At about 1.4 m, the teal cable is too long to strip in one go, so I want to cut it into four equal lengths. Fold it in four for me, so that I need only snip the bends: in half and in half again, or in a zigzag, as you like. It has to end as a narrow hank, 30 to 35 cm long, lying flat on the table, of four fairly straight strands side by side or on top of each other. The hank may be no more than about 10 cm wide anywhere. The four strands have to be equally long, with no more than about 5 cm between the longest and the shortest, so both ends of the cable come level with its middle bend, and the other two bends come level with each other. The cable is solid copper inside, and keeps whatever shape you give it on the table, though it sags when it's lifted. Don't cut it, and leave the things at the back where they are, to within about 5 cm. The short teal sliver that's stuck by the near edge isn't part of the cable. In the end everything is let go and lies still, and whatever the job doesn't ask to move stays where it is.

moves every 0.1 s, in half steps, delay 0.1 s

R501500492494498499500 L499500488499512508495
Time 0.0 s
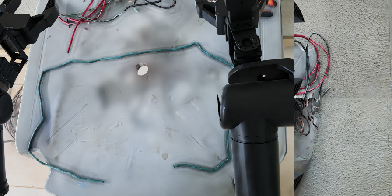C571 R508653358489529595599500512094e515647216 L395654365517529594598502481095e375648224

R500500484487496495500 L497500474500522516500
R501494478485494494491e551490508 L492502463499530524491
R501492474483492492491e560486513 L493504457499536528493e395464482
R504496469478490488486 L490502451500542534489e381448484
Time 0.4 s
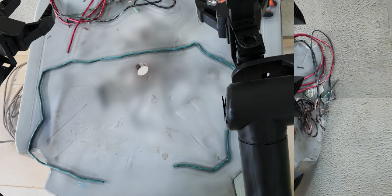C571 R508654353487539591599499515091e520646218 L394654360530533590592514464088e364644222

R500492466476490489490 L491508443497548539492
R499492462475490489487 L490508437497554543487
R499494460473488489491 L488508433499558544490
R499496460470488487486e543472553 L482510432499558544486
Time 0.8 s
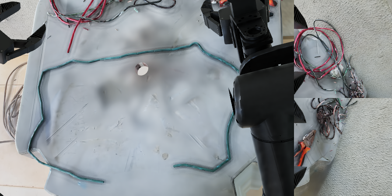C571 R509655346485555582598495521078e527643222 L393655350547543577571534438078e343633219

R503496461472488487490 L480514432498556547490
R506498463472488487486 L480514434498556547486
R517508456466490484490e618402556 L482514434497558545490
R518510446462488482486e612388561 L482516434497558545486
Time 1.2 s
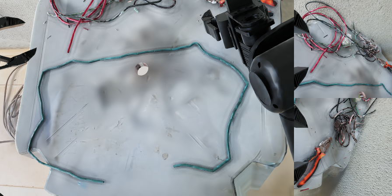C571 R507656338483572567595493531061e541634233 L390657334559563550518550415061e325614222

R521512437455486481490e598382563 L484518431497556545490
R526514434453488481486e578386563 L484516433499558544486
R529518438455490479490e557394560 L484518433499558544490
R528522444459490481494e539408554 L482520436497558545494
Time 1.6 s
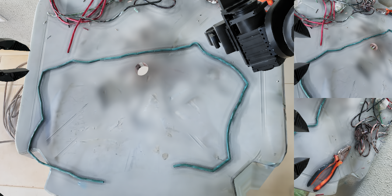C571 R507659327485587546591493542046e554618242 L387660319551582525465546418046e319600227

R519524455466490484500 L484520435497558545500
R509524459468490486500 L487518439499556542500
R507526459470490485500 L489518441501554540500
R510524465474490487500e500448536 L494518448500548534500
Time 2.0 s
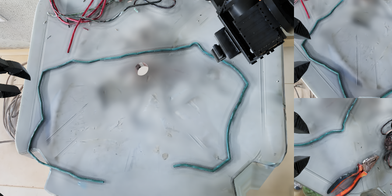C571 R509663318491597524587496549043e558605251 L383664307530595508427529438042e319597232

R508522469477492491500e498452532 L496518452498544530500
R509516477481494490500 L497516462499536524500
R505518477483494492500 L498514468500530520500
R502514484487496493500 L497510474500524516500
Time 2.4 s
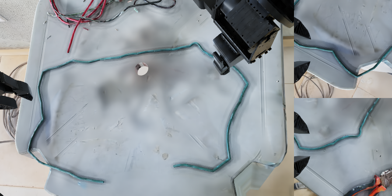C571 R511668310498600505583499555043e557596258 L381669296507600501406507466042e321601236

R503510488491496495500 L502508480499518512500
R501506494 L501504490499510506500
L503502496e498492504
Le497490504
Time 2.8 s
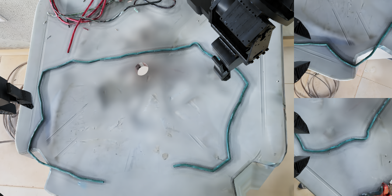C571 R511670308500600500582500557043e556594261 L381670293500600500403500477042e322603237

hold
hold
hold
R504518500500500500493 L504520500500500500493
R510536499500500500493 L510538501500500500493
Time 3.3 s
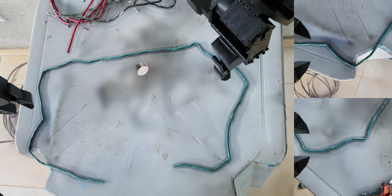C571 R511671308501600500582499557042e556594260 L381670293500600500403500477041e322602238

R511542495498500502488 L514546496498502498488
R511540495498500502491 L514540496498502498491
R514532496500500500487 L512534499500502500487
R513530494500500500491 L514532498500502500491
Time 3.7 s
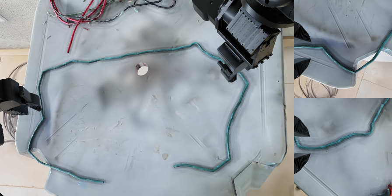C571 R514678308500600500582500557030e556596259 L383678294500600500403500477029e324607238

R507524495500502500494e509488495 L510528497498502500494e505504507
R502522496e508480501 L504524498e501498508
R504514500 L498516502
R504512500 L498512500
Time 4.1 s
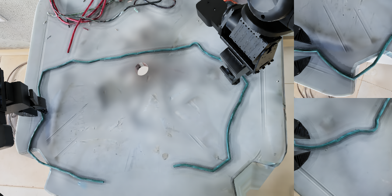C571 R515683308500600500582500557022e557596258 L384683293500600500402500479022e325608239

R502508498 L500508500
R500506496e504478503 L500506500
R500504498500500500478e505476505 L502504498500500500478
R504498502500498500478 L502504498500500500478
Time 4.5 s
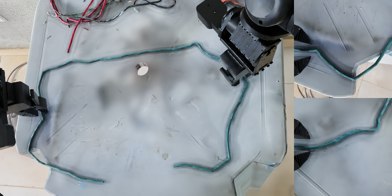C571 R515685308500600500583500556022e557595259 L384684294500600500402500478022e326609239

R502500500500500500485 L500502498500500500485
L500502500500500500495
L500502500500500500495
L500500500500500500495
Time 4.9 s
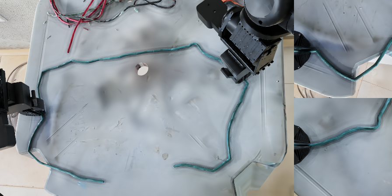C571 R515685308501600500582499557005e558593259 L384685294500600500402500478005e326609239

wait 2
L500502500
L500502500
L500500500
hold
R508494503500492500496 L500496496500496500495
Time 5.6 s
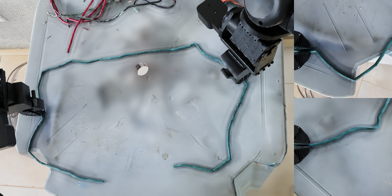C571 R515685308500600500582500557005e558593259 L384685294500600500402500478005e326609239

R515488506500484500496 L499494492500490500495
R523478509500476500496 L499488488500484500495
R524470513500470502496e514448500 L499482488500482500495
R524476517502466500496e514440500 L504482485500482500495
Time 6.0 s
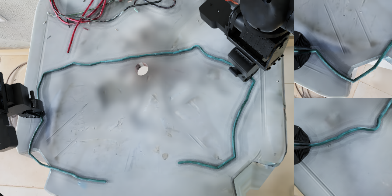C571 R518683308500600499576500565005e559591259 L384684292500600500404500471005e324607238

R528488517502464498496 L508484483500480500495
R516498516500462498496 L522490481500480500495
R509498523500464498496 L534496480500480500495
R485498528500472500496 L556498481500486500495
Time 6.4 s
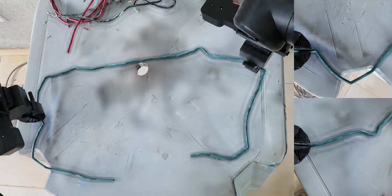C571 R523680313500600500557500582005e561581259 L386681289500600500410500457005e323606235

R465498530500478500496 L571498484500492500495
R459500529500482500496 L571498486e528538519
R449500526500488500496 L568496492e529532527
R437498526500494500496 L568496498
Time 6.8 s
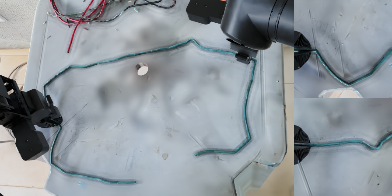C571 R517680319500600500541500591005e556579264 L399681286499600500413499450005e329616237

R432498524 L572496497
R434500520500496500496 L564496498
R430502518 L561498501e535518538
R429500516500496502496 L559498501500502498495e531508543
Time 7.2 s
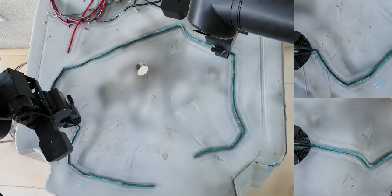C571 R505680323501600500538500592005e547580272 L413681285500600500413500451005e338624242

R429500516500496502496 L553496506
R429500514500496500496 L553498504
R427500513500494500496 L551498504
R429500513500492500496 L547498502e531498543
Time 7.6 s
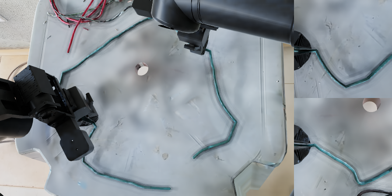C571 R492680326500600500536500593005e538582277 L422681286500600500413500451005e345627248

R427502511500492500496 L545498505e528490547
R429502509500492500496 L541496507
R430504508500488502496e442490521 L543502505500498500495
R430506508500486502496e442490517 L539508505500494500495
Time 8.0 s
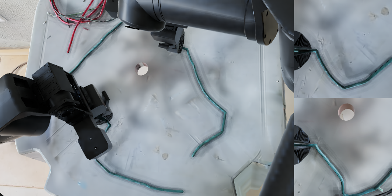C571 R476680328500600500529500596005e526583282 L433681286501600500413501451005e352627256

R441504511502488498496 L535510504e524490535
R461502507500494500496 L520506502e511478539
R468506504500492500496 L511502507502498502495
R470510506500492500496 L513504505500496502495
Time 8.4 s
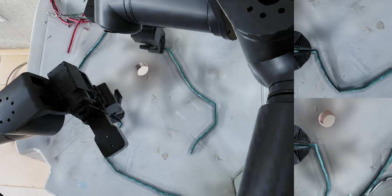C571 R466681330500600500522500597005e516582285 L439683287501600500414501449005e357627261

R464510502500492500496 L516504502500496500495e513488523
R474508503500494500496 L512504503e507480527
R478508501 L507502505500498502495
R488506499500496500496 L502500504
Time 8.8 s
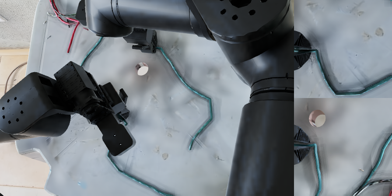C571 R461683331500600500518500598005e512582285 L442684287501600500415501447005e358625264

R488504499 L504500502
R486506498500496500496 L504500502e501480522
R480506498500494500496 L506500501500498500495e503474528
R482506498 L505500505
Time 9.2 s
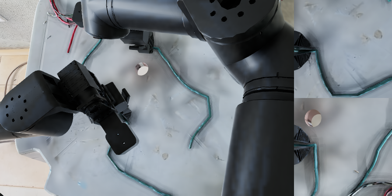C571 R459683331500600501515499599005e510583286 L443684287500600499416500446005e359624266

R486506498498496500496e492516499 L504500503
R492504499e498514498 L504500502
R493504495 Le501490510
R496500498 Le501490510
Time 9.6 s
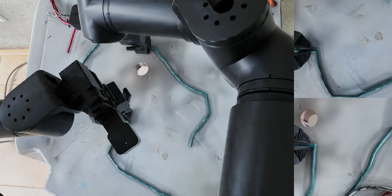C571 R457684331501600500512500599005e508585285 L443685287500600500416500445005e360622268

R496500498
R496500497
R496500497
R496500498
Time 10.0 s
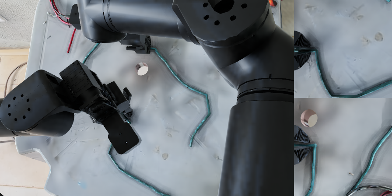C571 R457684331501600500513500599005e508585285 L443685288500600500416500445005e360621269

hold
hold
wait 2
R500500500500500500518
R500500500500500500518
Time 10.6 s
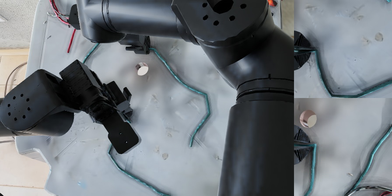C571 R456684331500600500512500599006e508585285 L443684288500600500416500445005e360621269

R500500500500500500515
R500500500500500500506
hold
hold
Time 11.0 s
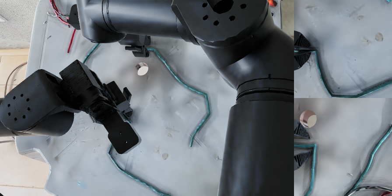C571 R456684331500600500512500599022e508585285 L443684288500600500416500445005e360621269

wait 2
R500486500
R500472500
R519460492502516500500
R540454483502532500500
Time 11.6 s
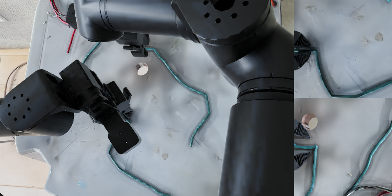C571 R457681330501600500515500599022e509584285 L443684288500600500416500445005e360621269

R555458467500548502500
R557464455500558502500
R559482437498566504505
R571484433500578502505e599504470
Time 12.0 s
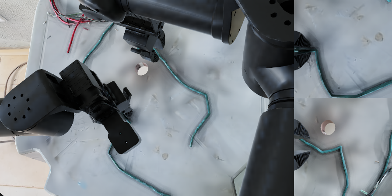C571 R466675323500600500544500590022e519587283 L443684288500600500416500445005e360621269

R584488411500596500506e637498451
R594486394500612496500e668498426
R605484369495628493505e684504402
R614486345489636489500e685510379
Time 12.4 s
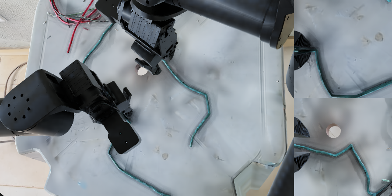C571 R470674315493600505571501570028e534588277 L443684288500600500416500445005e360621269

R609496320480630486505e665516367
R586500310481616490500e633520367
R550500329485592494500e594518390
R527498352490574497500e562518412
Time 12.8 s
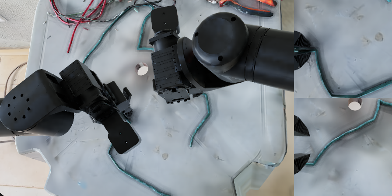C571 R482673296498600504599501513033e557590261 L443684288500600500416500445005e360621269

R507498392494548501500e534512446
R500500432498528502500
R500500470500514500500
R500500486
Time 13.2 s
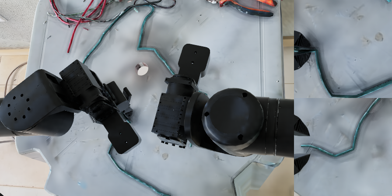C571 R485673274500600500596500473033e565593249 L443684288500600500416500445005e360621269

hold
hold
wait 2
R502518498500506500495
R502536496500512500495
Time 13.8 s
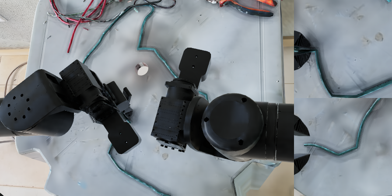C571 R486673273500600500596500472033e565593248 L443684288500600500416500445005e360621269

R501544490498514500489
R499538490498514500492
R499532494500508500494
R499528494e493500511
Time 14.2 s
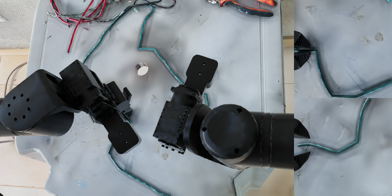C571 R486681272500600500593500462023e564597248 L443684288500600500416500445005e360621269

R500522496e493494513
R502514500
R500510502
R500506502
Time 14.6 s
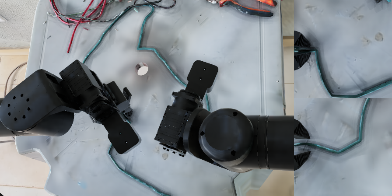C571 R486685272500600500592500462022e563597249 L443684288500600500416500445005e360621269

R500504500500500500478
R500502500500500500478
R498502500500498500486
hold
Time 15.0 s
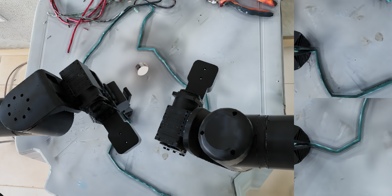C571 R486685272500600500592500462005e563597250 L443684288500600500416500445005e360621269

hold
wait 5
L500500500500498500517
L500500500500498500517
L500500500500500500514
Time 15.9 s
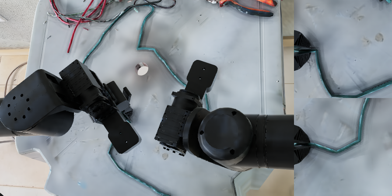C571 R486685272500600500593500462005e563597250 L443684288500600500417500445011e360621269

L500500500500500500506
hold
hold
hold
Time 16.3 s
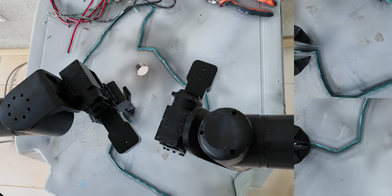C571 R486685272500600500593500462005e563597250 L443684288500600500417500445020e360621269

hold
L500486500500496500500
L500472500500492500500
R497492492500494500496 L491460509502488500500
R494486485500486500496 L482452520502484498500e485460524
R493480477500478500496 L472456532502474498500e477450527
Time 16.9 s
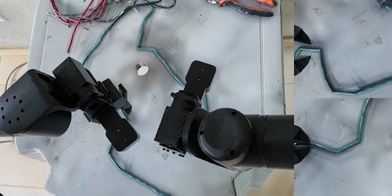C571 R485685271500600500594500465005e563596250 L442679288500600499421500439021e359619270

R495478478500474500496 L465460540502470502500
R493484475500468500496e500478514 L463478543500466502500
R493492473502462498496e494480519 L462488551502462500500
R490496469502456498496 L462496555502458500506e488470514
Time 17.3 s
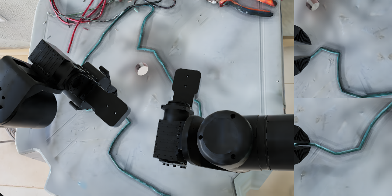C571 R483682266499600499598500482005e563594251 L436673294500600500434500425021e356613273

R490496465500454500496 L466498556500458500506e494466519
R492494467500452500496 L471496564502456502507
R492494469502452500496 L477500563500454500500
R490494471502452500496 L487498564500452500500
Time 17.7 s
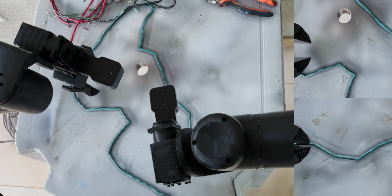C571 R481681259500600499599500516005e562592254 L429673306500600500460500408026e355609275

R490496469500450500496 L490498568500450500500e532480528
R493496473500450500496 L496498571502450500500e542476533
R495496474502450500496 L497494577502450502500
R495496476502448500496 L504498570500452500505
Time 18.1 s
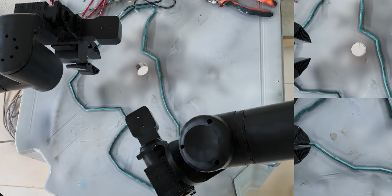C571 R479681251500600499584500554005e557591261 L427673320500600500499500400028e363607280

R495496472502448500496e466484538 L508498570502454500505
R495500474502448500496 L511498559502462500505
R497504474500448500496 L512496551500468500500
R498508480500454500496 L508502535498474500500
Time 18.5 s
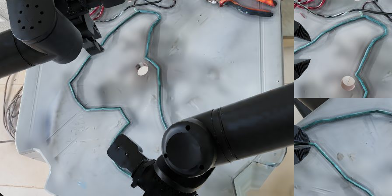C571 R478681245500600499557500582005e550589268 L429672333500600501528501404033e375607284

R498508484502460500496 L505504526498480500500
R498506486502466500496 L504502514500490500500
R499504488502470500496 L501500506
R499502492502478500496
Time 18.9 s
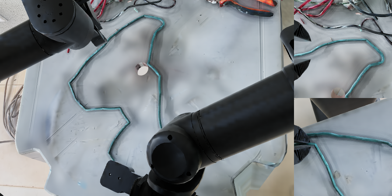C571 R478683241500600500535500594005e544589272 L430672338499600501538501408034e382610284

R497502494500484500496
R498500498500492502496
Re503506496
hold
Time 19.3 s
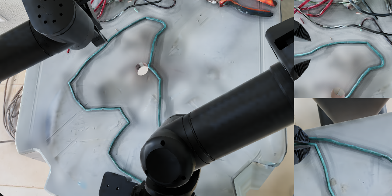C571 R478683240500600500523500597005e541589274 L430672338500600500538501408034e382610283

hold
hold
hold
hold
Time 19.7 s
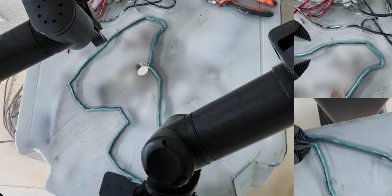C571 R478683240500600500523500597005e542590274 L430672338500600501538501408034e382610283

hold
hold
R500500500500500500532 L504518503500496500500
R500500500500500500532 L507534509500494500500
R500500496500500500526 L509542507498492498500
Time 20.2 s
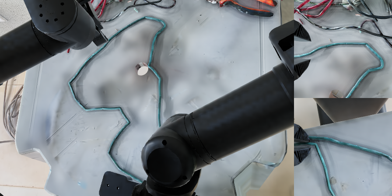C571 R478683240500600500523500597018e542590274 L430674339499600501540501408034e383611283

R499500492500500500510 L509538507498492498500
R499506488 L507532505498494500495e520504498
R498512486 L507530505498496500495e516500500
R499512490 L501520506
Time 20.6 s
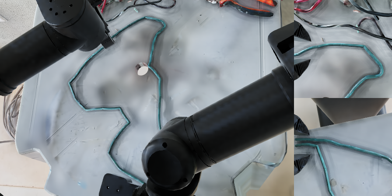C571 R478683239500600500523500597035e542591273 L432681340500600500544500410033e388614281

R500510496 L502518500
R500508500 L500514498
R500506500 L502510498
R500502500500500498464 L502504500500500500470
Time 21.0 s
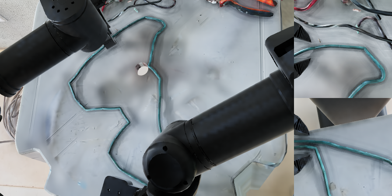C571 R477685238500600500523500597035e541592273 L432685341500600500545500411030e390615281

R500502498500500498464 L502502500500500500470
R500502500500500500474 L498502500500500500479
R500502502500500500491 L496504498500500500495
R500502502500500500491 L496504498500500500495
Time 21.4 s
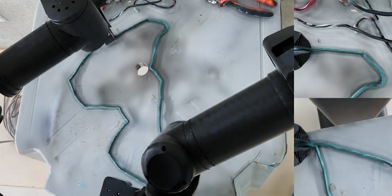C571 R477685238500600500523500597010e541592273 L432685341500600500545500411005e390615281

R500502502500500500491 L496504498500500500495
L496504498
L498504498
L498504498
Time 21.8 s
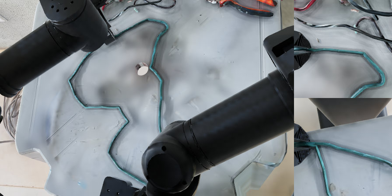C571 R477685238500600500523500597010e541592273 L432685341501600501545500411005e389615281

L498504498
L496504498
L496504498
L498504498
L498504498
L498504498
L496504498
L496504498
L498504498
L498504498
R515498510 L488500485500506502495
R528492519 L481496472500514502495
R546488529502504498491 L471490459498522500495
R554484532 L468486455500526500495
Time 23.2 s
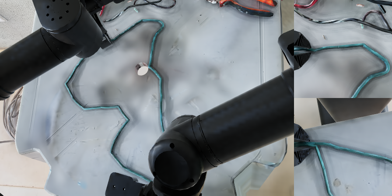C571 R481685240500600500523500597010e546590271 L429684337500600500539500408005e383616280

R565490535500504500491 L460488454502528500495
R569494538500506500491 L458496449500532500495
R573496538502506500491 L448498452500532500495
R573496538 L444498456500530498495e410484470
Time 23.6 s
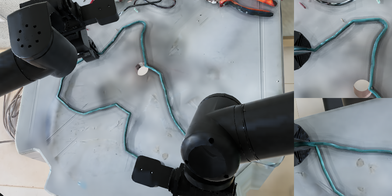C571 R495683247500600500526500597010e559583260 L420683328500600500520500402005e367616276

R576496533500504500491 L439498463500516498495e420482471
R577496535500506500491 L436494467
R576496533502506500491 L436496471
R574496529502506500491 L435498476
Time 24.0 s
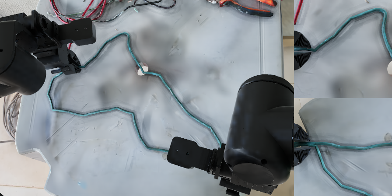C571 R510683254500600500529500596010e571578244 L407683321500600500510500401005e351613269

R569500520 L438500483
R565504518498504498491 L440504485
R556506511 L444504491
R552506514500504500491 L449504492
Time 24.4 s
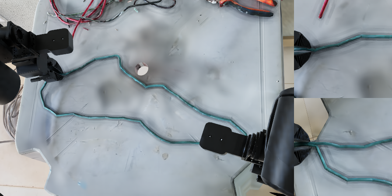C571 R524684259500600500531500595010e577576227 L394684317500600500510500401005e341612261

R543506509 L457502495
R539506507 L462500499
R531506506 L468500500
R525506503 L472502499
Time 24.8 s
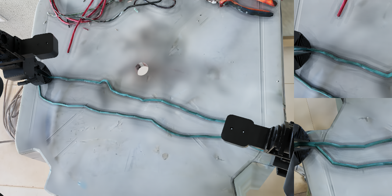C571 R532684262500600501531499595010e578577217 L386685316500600500510500400005e335610256

R514502502 L484502500
R508502499 L492502499
R500502500 L494502499
R494502503 L494502499
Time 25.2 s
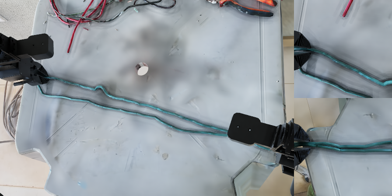C571 R535685262500600501532500595010e578578214 L384685316501600500509500400005e334609255

R497500504 L494502501
R500498504 L496502498
L498502498
hold
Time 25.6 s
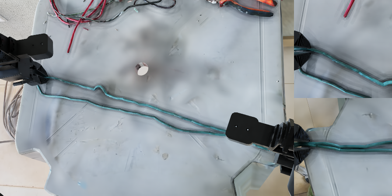C571 R534685262500600500532500595010e578578216 L383685316501600500510500400005e334609255

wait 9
R500500500500502500515
R500500500500502500515
R500500504500500500512
R498500504500500500505
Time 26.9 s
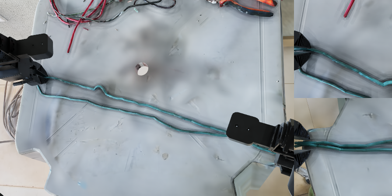C571 R534685262500600500533500594021e578578216 L383685316501600500510500400005e334609255

hold
hold
hold
hold
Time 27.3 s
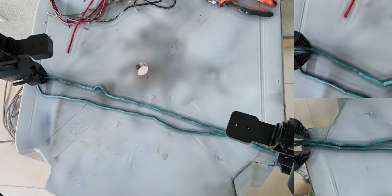C571 R534685262500600500533500594023e578577217 L383685316501600500510500400005e334609255

R500486500
R500472500
R473464509
R448462516
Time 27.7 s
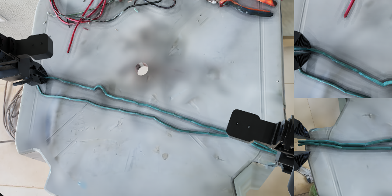C571 R534682262500600499534501594023e578577217 L383685316501600500510500400005e334609255

R424460535504496500505
R410464541504496500505
R393478545502496500508
R383490548502498500505
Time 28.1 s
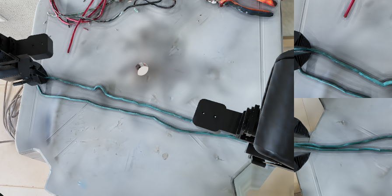C571 R518675267500600500533500594028e572572239 L383685316501600500510500400005e334609255

R381498546500498500507
R384502544498498500505
R382502544500500500507
R384502542500500500505
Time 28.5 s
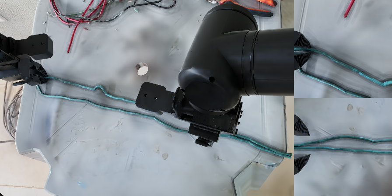C571 R493674276500600500532500595035e555571265 L383685316501600500510500400005e334609255

R384504540500498500506
R384504542500500500505
R398502536500500500505
R413502533
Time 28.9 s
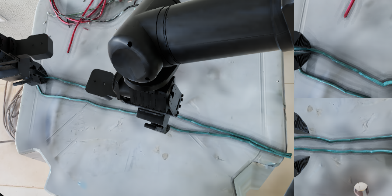C571 R473674284500600500531500595041e535571279 L383685316501600500510500400005e334609255

R438502521e444514519
R453502514e461516511
R476502505
R492502499
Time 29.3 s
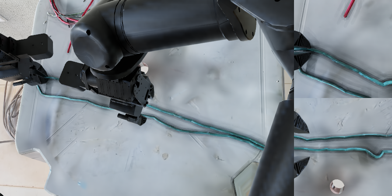C571 R458674289500600500531499595044e522573284 L383685316501600500510500400005e334609255

hold
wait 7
R498518500500498500500
R496538500500494500500
R496544497
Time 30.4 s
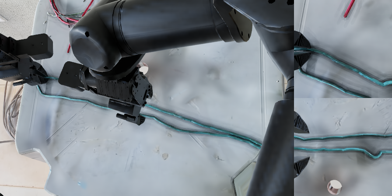C571 R458676289500600501530499595044e521575284 L383685316501600500510500400005e334609255

R496540497498496500500
R496532498
R498526496
R498518498
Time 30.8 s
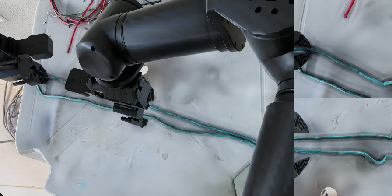C571 R457684289500600500528500596044e519580284 L383685316501600500510500400005e334609255

R498514498
R498506500500500500460e502514498
R498502498500500500460e502512498
R498500502502500500466
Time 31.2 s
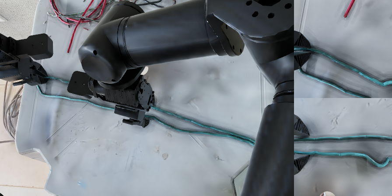C571 R457686288500600499528501596025e519582284 L383685316501600500510500400005e334609255

R502504504502500500485
R502504502500500500491
R502504502500500500491
R502504502500500500491
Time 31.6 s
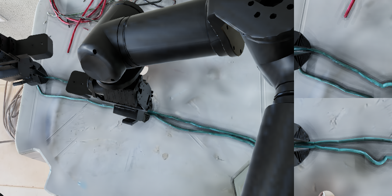C571 R457685289500600500528500596010e519582284 L383685316501600500510500400005e334609254

R502504502
R502504502
R502504502
R502504502
R502504502
R502504502
R502504502
R502504502
R502504502
R502504502
R502504502
R502504502
R502504502
R504502516 L493494491501496494495
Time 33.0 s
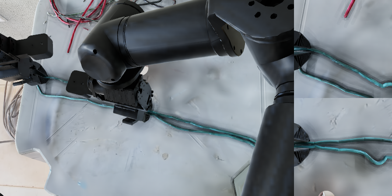C571 R457685289500600500528500596010e519582284 L383685316501600500510500400005e334609254

R504498532 L490488481501490488495
R506496552 L488482471502484482495
R508494564 L492474471505480477495
R506494568 L497478460507478473495
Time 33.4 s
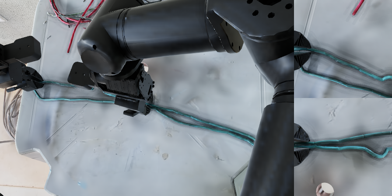C571 R457685293499600498528502596010e519582284 L381684312508600501517500401005e329608249

R504494566 L502484453509476473495
R504494566 L513492442509474475495
R504496564502498500491 L523494439510474479495
R503498558 L532496434506476483495
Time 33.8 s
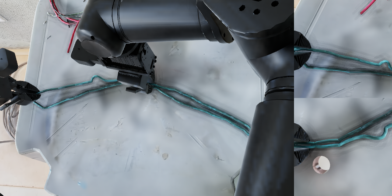C571 R459685307500600499528501596010e516579285 L382681302527596512537501407005e323607231

R503498556 L540496433504476485495
R504498554 L551496436503474492495
R504498552 L559496437502474496495
R506500548 L571492439500476500495
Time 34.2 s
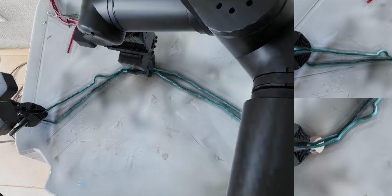C571 R459685316499600499527501596010e512577286 L388682290530593519552500415005e326615217

R505500546e486512500 L575486439500478498495
R503500528e496516498 L548490466497484504495e485482574
R503502522 L556488463491476513495e504500604
R503504528 L584484442486468516495e511498626
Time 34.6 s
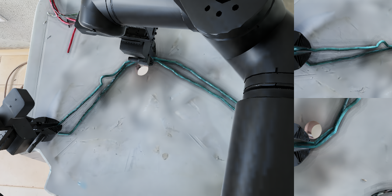C571 R459685324500600500527501596010e510578286 L399683281528593524562501422005e331622217

R503504524 L613486414476462521495e532514637
R500502514 L626492390465454526495e551518655
R499500506 L619498383458450535495e555492695
Re504514498 L595508386451450548495e568460736
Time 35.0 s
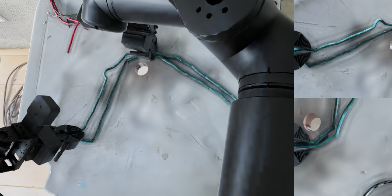C571 R460685328500600499528501596010e508579286 L414683276529592524568498426005e333623226

Re506518497 L557524390450458556495e581442736
R496502497 L524536400453464562495e593434719
R498502496 L499540422463472561495e588438679
L487536445474482551495e578448634
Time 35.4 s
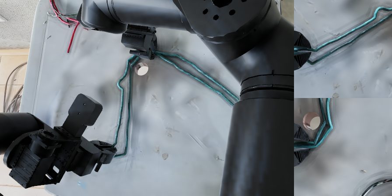C571 R460685328500600500527500596010e509581286 L437682263518598509583490445005e343621254

L484524468487494530495e547466573
L491510479495502509495
R502500504 L496506486494504503495
R502500504 L497506492494504503495
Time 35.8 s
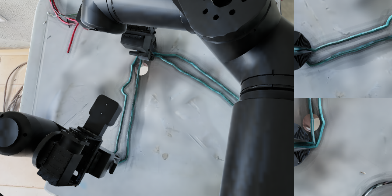C571 R460685328499600499527501596010e509581286 L436684261501600503587501451005e352615269

R502500504 L497504490
R502500504 L497504490e501486512
R502500504 L497504490e501486512
R502500504 L497504490
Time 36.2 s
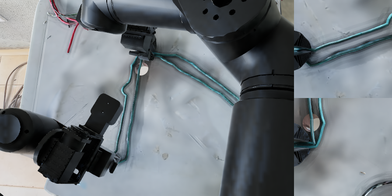C571 R460685328499600499527501596010e509581286 L436685261501600502587500450005e352613270

R502500504 L497504488
R502500504 L497504488
R502500504 L497504490
R502500504 L497504490
R502500504 L497504488
R502500504 L497504488
R502500504 L497504490
R502500504 L497504490
R502500504 L497504488
R503500510502482498491 L497504488
R504498516502464498491 L497504488
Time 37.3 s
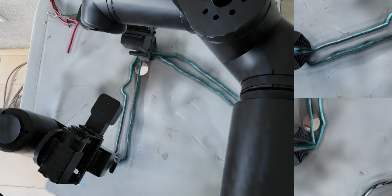C571 R460685328499600499525501597010e509580286 L436684261500600502587500450005e353612271

R506498515502464498491 L497504490e504476520
R506498515504470500491 L497504490e505468526
R506498513504484500491e512506499 L498504496
R507498511e512516499 L500504500
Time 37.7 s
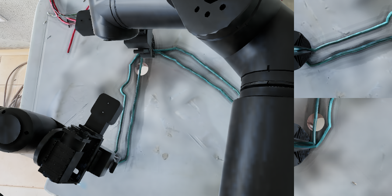C571 R459685329499600499503501600010e509577286 L436685261500600501587500450005e353609274

R505498509502502500514 L500504500498500500514e506480515
R505498509502502498513 L500504500500500500508e506482513
R505498509502502498510 L500504498500502500506
R500498504 L503504496
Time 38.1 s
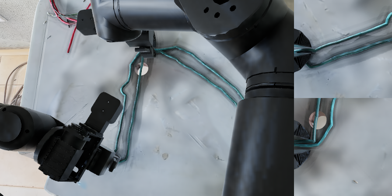C571 R460685330500600500502500600020e511578286 L435685261500600501586501450010e354606276

L503504496
L503504496
L503502496
R498486500 L504488498
R498472500 L504476500
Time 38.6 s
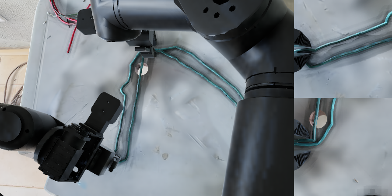C571 R461685330500600500503500600021e511579286 L435685261500600501586501449011e354606276

R527458493500502502500 L501462512502508498500
R558452483500508502500 L504454530507516495500e502432532
R587458469500512500505e596480478 L505454546511524493500e500416534
R594462459500512500505e605488469 L500456554515530490500
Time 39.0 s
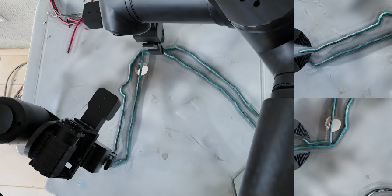C571 R467678329500600500506500600021e518574285 L435679262501600500584499445012e354600279

R604478445500516500508 L503466560516534486505
R605490437500516502505 L506472570518536484505
R603496431498516502507 L513478579520540480506e479458496
R598498428498518500505 L518484584521544475500
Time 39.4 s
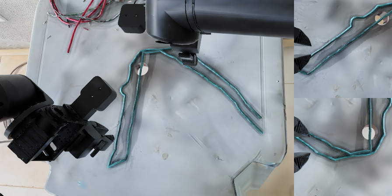C571 R491674318500600501518499598029e542572275 L436673275514599510564499423016e350588281

R589498423500518500507 L518488586517544478505
R585498417500516502505 L522488586514544480500
R577500406498516502506 L529488589508544483505
R571502403498518500505 L531490587505544487500
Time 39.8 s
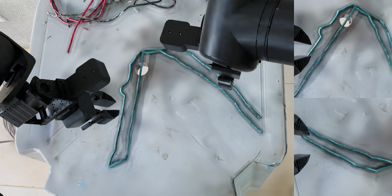C571 R510673303500600501531499595036e560572261 L441672291533594512535499406021e348584280

R554502411498514500505 L537494588504544498500
R543500422498512500500 L540496586503544508500e567482540
R529500440498510502500 L544498583502538518505e598476549
R519500455498506502500 L544500581501532524505
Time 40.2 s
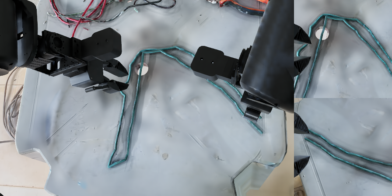C571 R521673287501600501541499591042e570574246 L447672308534594501504500400024e358580286

R507500475 L543500577504520530505
R501500488 L539502572504506532500
L537500558503500528500
Re497486506 L530498553505500526500
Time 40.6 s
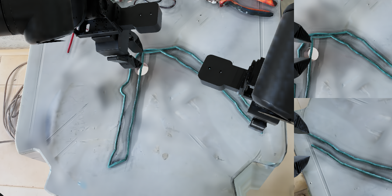C571 R523673283500600500542500591042e572574241 L455674322514599498492499400029e383575293

Re497484506 L523498540505500522500
L522498530504500516500e568512494
L510498517501500508500e532514496
L510500499
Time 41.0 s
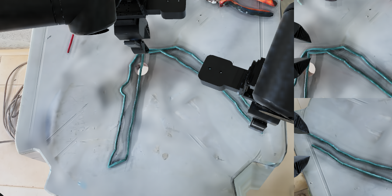C571 R523673283500600500542500591042e572572241 L459674330500600501493501400029e399575293

L506496497
L508496497
L508496499
L508496497
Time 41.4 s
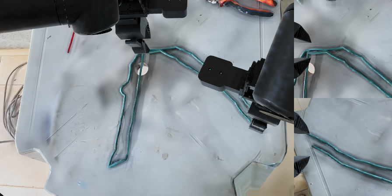C571 R523673282500600500542500591042e572572241 L459674330500600500493500400029e400576292

L504496500
hold
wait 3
R497516506500518500492 L502514500
R494534515500536500492 L502530498500498500500
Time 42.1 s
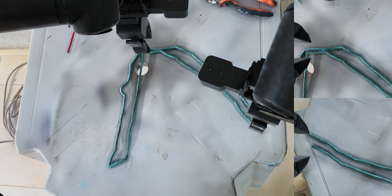C571 R523673282500600500542500591042e572572241 L460674330500600500493500400029e400576292

R494538519500542500485 L500538496500496502500
R496536517500542500488 L498536496500494502500
R497532512498534500487 L498530498e500538496
R499530508498524498492 L498528498e496538497
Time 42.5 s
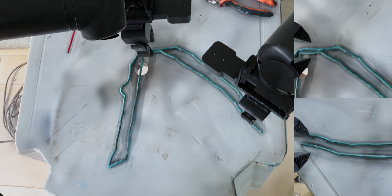C571 R521680285500600501566499575028e570576246 L460679330500600501494501400029e402580292

R500524504500512498500 L501524492
R502520496 L498520496
R502514496 L498514500
R500510496 L500510500
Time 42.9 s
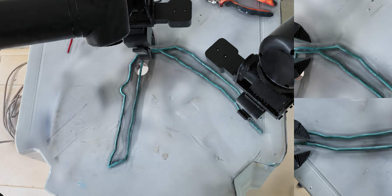C571 R521684287500600501573499568020e569578248 L460684330500600500495500400029e402585291

R500506498498500500480 L500506500500498500470
R502504498498500500480 L498504500500500500470e496512498
R502502498500500500487 L498504500500500500479
R500502496 L500504496498498500495
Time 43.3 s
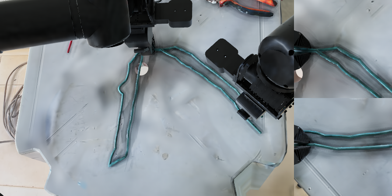C571 R521685287500600500574500568005e568579248 L460684330500600501495501400005e402586291

R500502496 L500502496498498500495
L500502496500500500495
R503500488500496500496 L498502496
R505496477500492500496 L498502496
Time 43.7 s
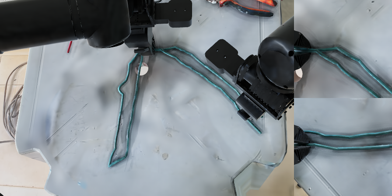C571 R521685287501600501573499568005e569579248 L460684330500600501496501400005e402587291

R507494471498490500496 L500502498
R507494475498492500496
R504490485
R503490490500498500496
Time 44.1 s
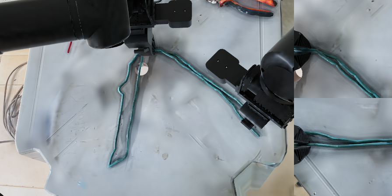C571 R522684282500600500569500572005e570578245 L460685330500600501496501400005e401587291

R503494496
R504496498 Le498510498
Le498510498
hold
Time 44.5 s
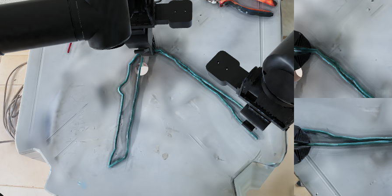C571 R522683281500600500569500572005e571578244 L460685330500600501496501400005e401588291

hold
hold
hold
hold
hold
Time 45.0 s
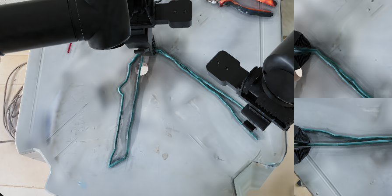C571 R522683281500600500569500573005e571578244 L460685330500600501496501400005e401588291

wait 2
R498502498500502500540
R498502496500504500540
R491502495500502500540
R487502495502500502524
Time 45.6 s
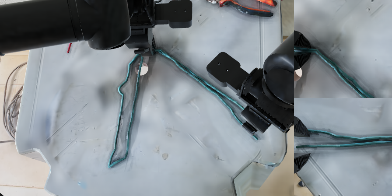C571 R523683280501600500570500572036e571578244 L460685330500600501496501400005e401588291

R483506494502500502512
R483510492500500502505
R485512496
R490512501
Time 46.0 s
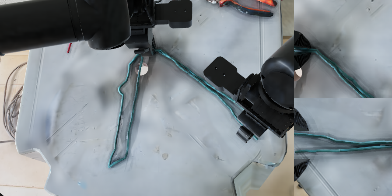C571 R521684278500600500570500571053e571578244 L460685330500600501496501400005e401588291

R494508503
R494506503
R495502505502500500460
R495502505502500500460
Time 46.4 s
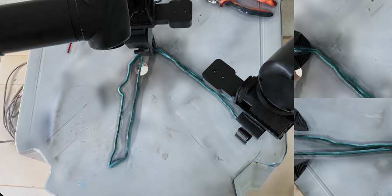C571 R520686278500600499570501572053e571579244 L460685330500600501496501400005e401588291

R495500505502500502460
R495502505502500502474
R501500506502500500486
R501500506502500500491
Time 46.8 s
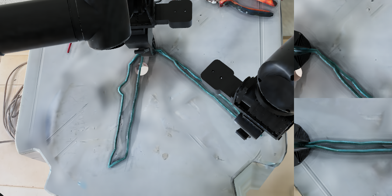C571 R519685277500600499570501572010e571579244 L460685330500600501496501400005e401588291

R501502506502500500491
R501502506502500500491
R501502506
R501502506
R501502506
R501502506
R501502506
R501502506
R501502506
R501502506
R501502506
R501502506
R501502506
R501502506
R501502506
R485494490502508500491
R467488474502516500491
R440486455500522500491
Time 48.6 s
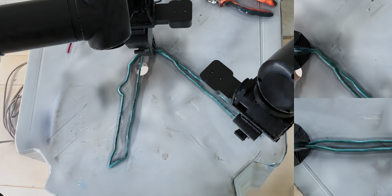C571 R518685276500600500572500569010e571580244 L460685330500600501496501400005e401588291

R427488448500528500491
R413494444500530502491
R407500445500530502491
R399500448498530502491
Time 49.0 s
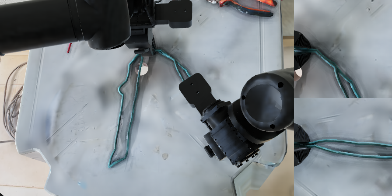C571 R503683266501600501586499552010e569583246 L460685330500600501496501400005e401588291

R397500450498532500491
R394500458498532500491e455566542
R391500461498530502491e443574543
R388500469498532502491
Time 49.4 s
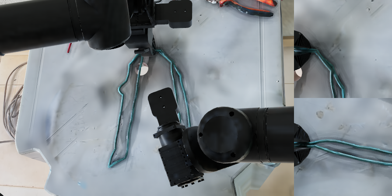C571 R485683259502600501595498532010e563592253 L460685330500600501496501400005e401588291

R388500475498532502491
R395504482496528502491
R404510487496526502491e407550545
R418510492498524502491e414532540
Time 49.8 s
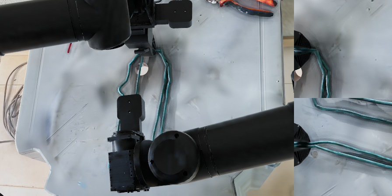C571 R461683257500600501600500506010e545607263 L460685330500600501496501400005e401588291

R432510490498518500491
R450508488496512498491
R458506487496508500491e451502524
R476502485e470492520 L498502504
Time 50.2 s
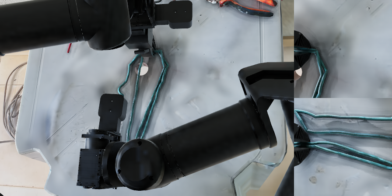C571 R449685258501600502600500492010e532612268 L460685329500600500496500400006e401588291

R490500483 L498502504
R498502486 L498500504
R499500490 L498500504
R499500492e494482515 L498502504
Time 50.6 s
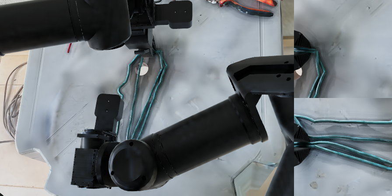C571 R448685258500600502600500491010e529611270 L460685329500600500496500400006e401588291

R499500492e492482515 L498502504
R499500494 L498500504
R499500492 L498500504
R499500492 L498502504
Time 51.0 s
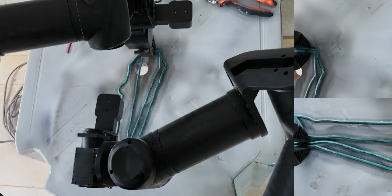C571 R448685258500600501600500492010e529608272 L460685329500600500496500400005e401588291

R499500494 L498502504
R499500494 L498500504
R500500496 L498500504
L498500504
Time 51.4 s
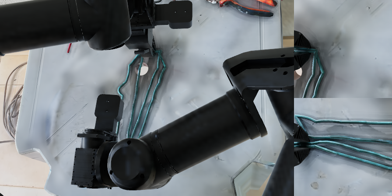C571 R447685257500600501600500492010e529608272 L460685329500600500496500400005e401588291

L498502504
L498502504
L498500504
L498500504
L498500504
L498500504
R497500494500514500506 L498500504
R497500488500528500500 L499500506
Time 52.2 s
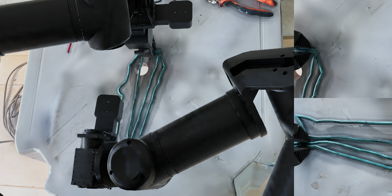C571 R447685257500600501600500492010e529608272 L460685329500600500496500400005e401588291

R496500486498532500500e478510503 L499502506
R496500484498532500500e473502509 L498502504
R496500484500524500500 L497500504
R498500482498518500500 L498500504
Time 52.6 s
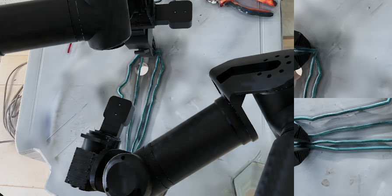C571 R447685257500600501595500467010e525611273 L460685329500600500496500400005e401588291

R500500484496510500500 L499500506
R498500486e491494507 L499500506
R498500486e491490509 L499500508
R501500488 L499500508
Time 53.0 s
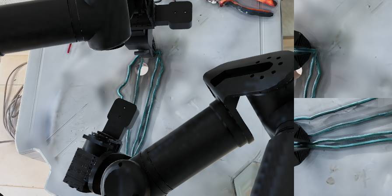C571 R447685256500600501592501460010e523611273 L460685329500600499496499400005e401588291

R501500490 L497500508
R501500490 L497500508
R501500490 L499500508
R501500490 L499500508
R501500490 L499500508
R501500490 L499500508
R501500492 L497500508
R501500492 L497500508
R501500492 L499500508
R501500492 L499500508
R501500492 L499500508
R501500494498498500514 L499500508
R502500498498498500507 L497500508
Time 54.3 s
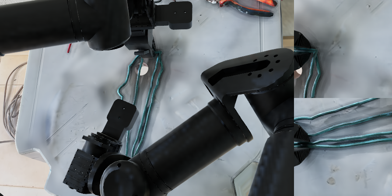C571 R447685255500600500592500461012e522610274 L460685329500600499496499400005e401588291

R501486506500500500505e490472519 L497500508
R500472516e485458528 L499500508
R486464538506490501500 L499500508
R474466551504482502500 L497500508
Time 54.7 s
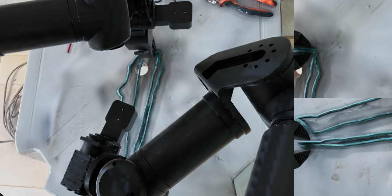C571 R447683253500600498593499463018e521607276 L460685329500600499496499400005e401588291

R460476573506478501508 L497500508
R454488584506476501508e479448527 L499500508
R461502575504482502506e478458521 L499500508
R472510568506488501500 L497500508
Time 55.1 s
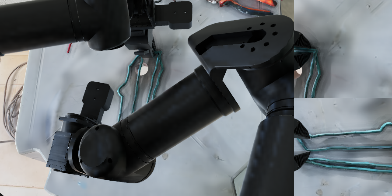C571 R440679263500600498598499482024e518599280 L460685329500600499496499400005e401588291

R487524542504496502500 L497500508
R494528531 L499500508
R500522518 L499500508
R499514512 L497500508
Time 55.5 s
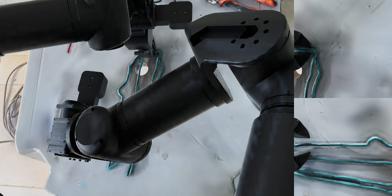C571 R437683269500600499599500486025e517597281 L460685329500600499496499400005e401588291

R497506512 L497500508
R497504512 L499500508
R497500512502500500494 L499500508
R497500512502502500494 L497500508
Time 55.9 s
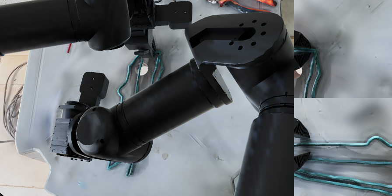C571 R437685269500600499599500486025e516598281 L460685329500600499496499400005e401588291

R499500512502502500487 L497500508
R501500512502502500488 L499500508
R501500510502502500489 L499500508
R503502510502502500492 L497500508
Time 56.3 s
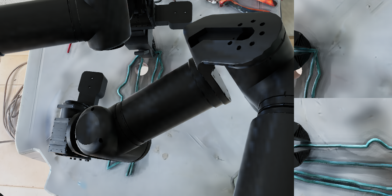C571 R436685270500600499599500486014e516598281 L460685329500600499496499400005e401588291

R503502508502502500493 L497500508
R503502506500502500495 L499500508
R504502503500500498495 L499500508
R504502503 L497500508
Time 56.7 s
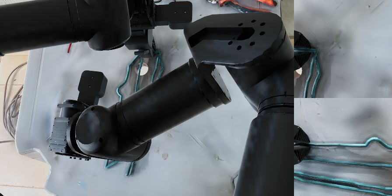C571 R436685270499600500599501486005e516598281 L460685329500600499496499400005e401588291

R504502503 L497500508
R512500497500504500504 L499500508
R517498490 L499500508
R518498484500506500500 L497500508
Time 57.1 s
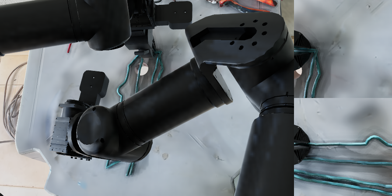C571 R438685270500600500599500485005e517598281 L460685329500600499496499400005e401588291

R516498480 L497500508
R510500483 L499500508
R507500487 L499500508
R503500492 L497500508
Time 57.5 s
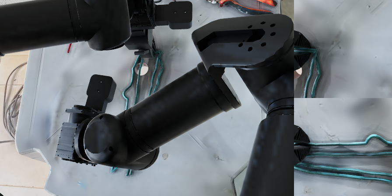C571 R440685268500600500598500482005e519598280 L460685329500600499496499400005e401588291

R501500494 L497500508
R499500494 L499500508
R499500494 L499500508
R500500496 L497500508
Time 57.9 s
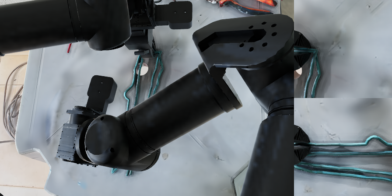C571 R441685267500600500598500482005e519599280 L460685329500600499496499400005e401588291

L497500508
L499500508
L499500508
L497500508
L497500508
L499500508
L499500508
L497500508
R500500498500500500514 L497500508502500500514
R500500498500500500510 L499500508502500500513
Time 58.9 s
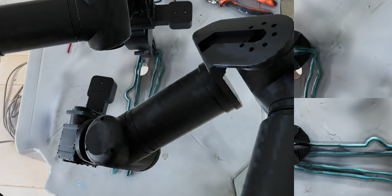C571 R441685267500600500598500482006e519599280 L460685329500600499496499400006e401588291

R500500500500500500507 L497500508502500502510
R499498506 L498500504
R499498506
R499500506
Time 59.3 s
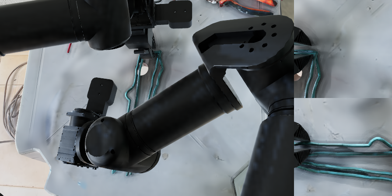C571 R441685266500600499599500483014e519599280 L460685330500600500496500400017e401588291

R499500506
R499486506 L500486502
R500472504 L500472502
R525430503502496500500 L478430503500502498500
R551400502502490500500 L454396503500504498500
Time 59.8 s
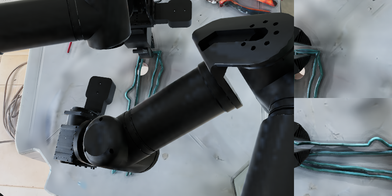C571 R442681266501600499599499483014e522596280 L459682329499600499496499400017e399586291

R571406504502482502508 L430398508504506498507
R585426500502480502508 L426420503504508498507
R595458499502480502511 L415456498502506500509
R595478499502478502508e601440448 L415478500502506500506
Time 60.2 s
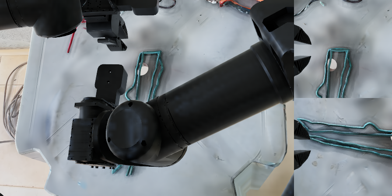C571 R457666265500600499600500496021e538584277 L444666329500600500493500400023e383574293

R578494499502484500507e573452453 L431492498500506500505
R557496501502490500500 L450492500
R528498501 L478494501
R508496503 L494496503
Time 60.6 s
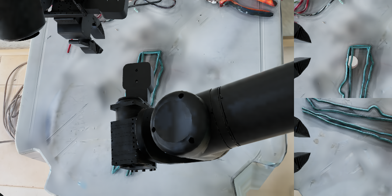C571 R471664264500600499600500506029e552577268 L431664329500600500490500401028e371571291

R498496504 L504496502
R498498504 L504494502
R498498504 L504494502
R498498502 L504494502
L504496502
hold
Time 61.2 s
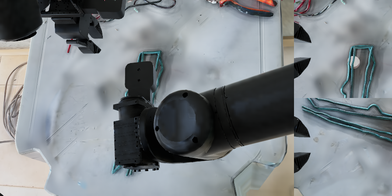C571 R472664264500600500600500506029e553576267 L431664329500600500490500401028e370570291

hold
hold
hold
hold
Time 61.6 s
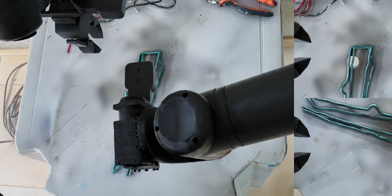C571 R472664265500600500600500506029e553576267 L431664329500600500490500401028e370570291

hold
hold
hold
hold
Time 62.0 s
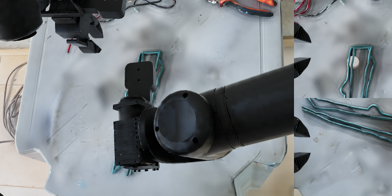C571 R472664265500600500600500506029e553576267 L431664329500600500490500401028e370570291

hold
hold
hold
hold
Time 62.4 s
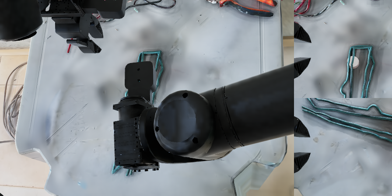C571 R472664265500600500600500506029e553576267 L431664329500600500490500401028e370570291

done
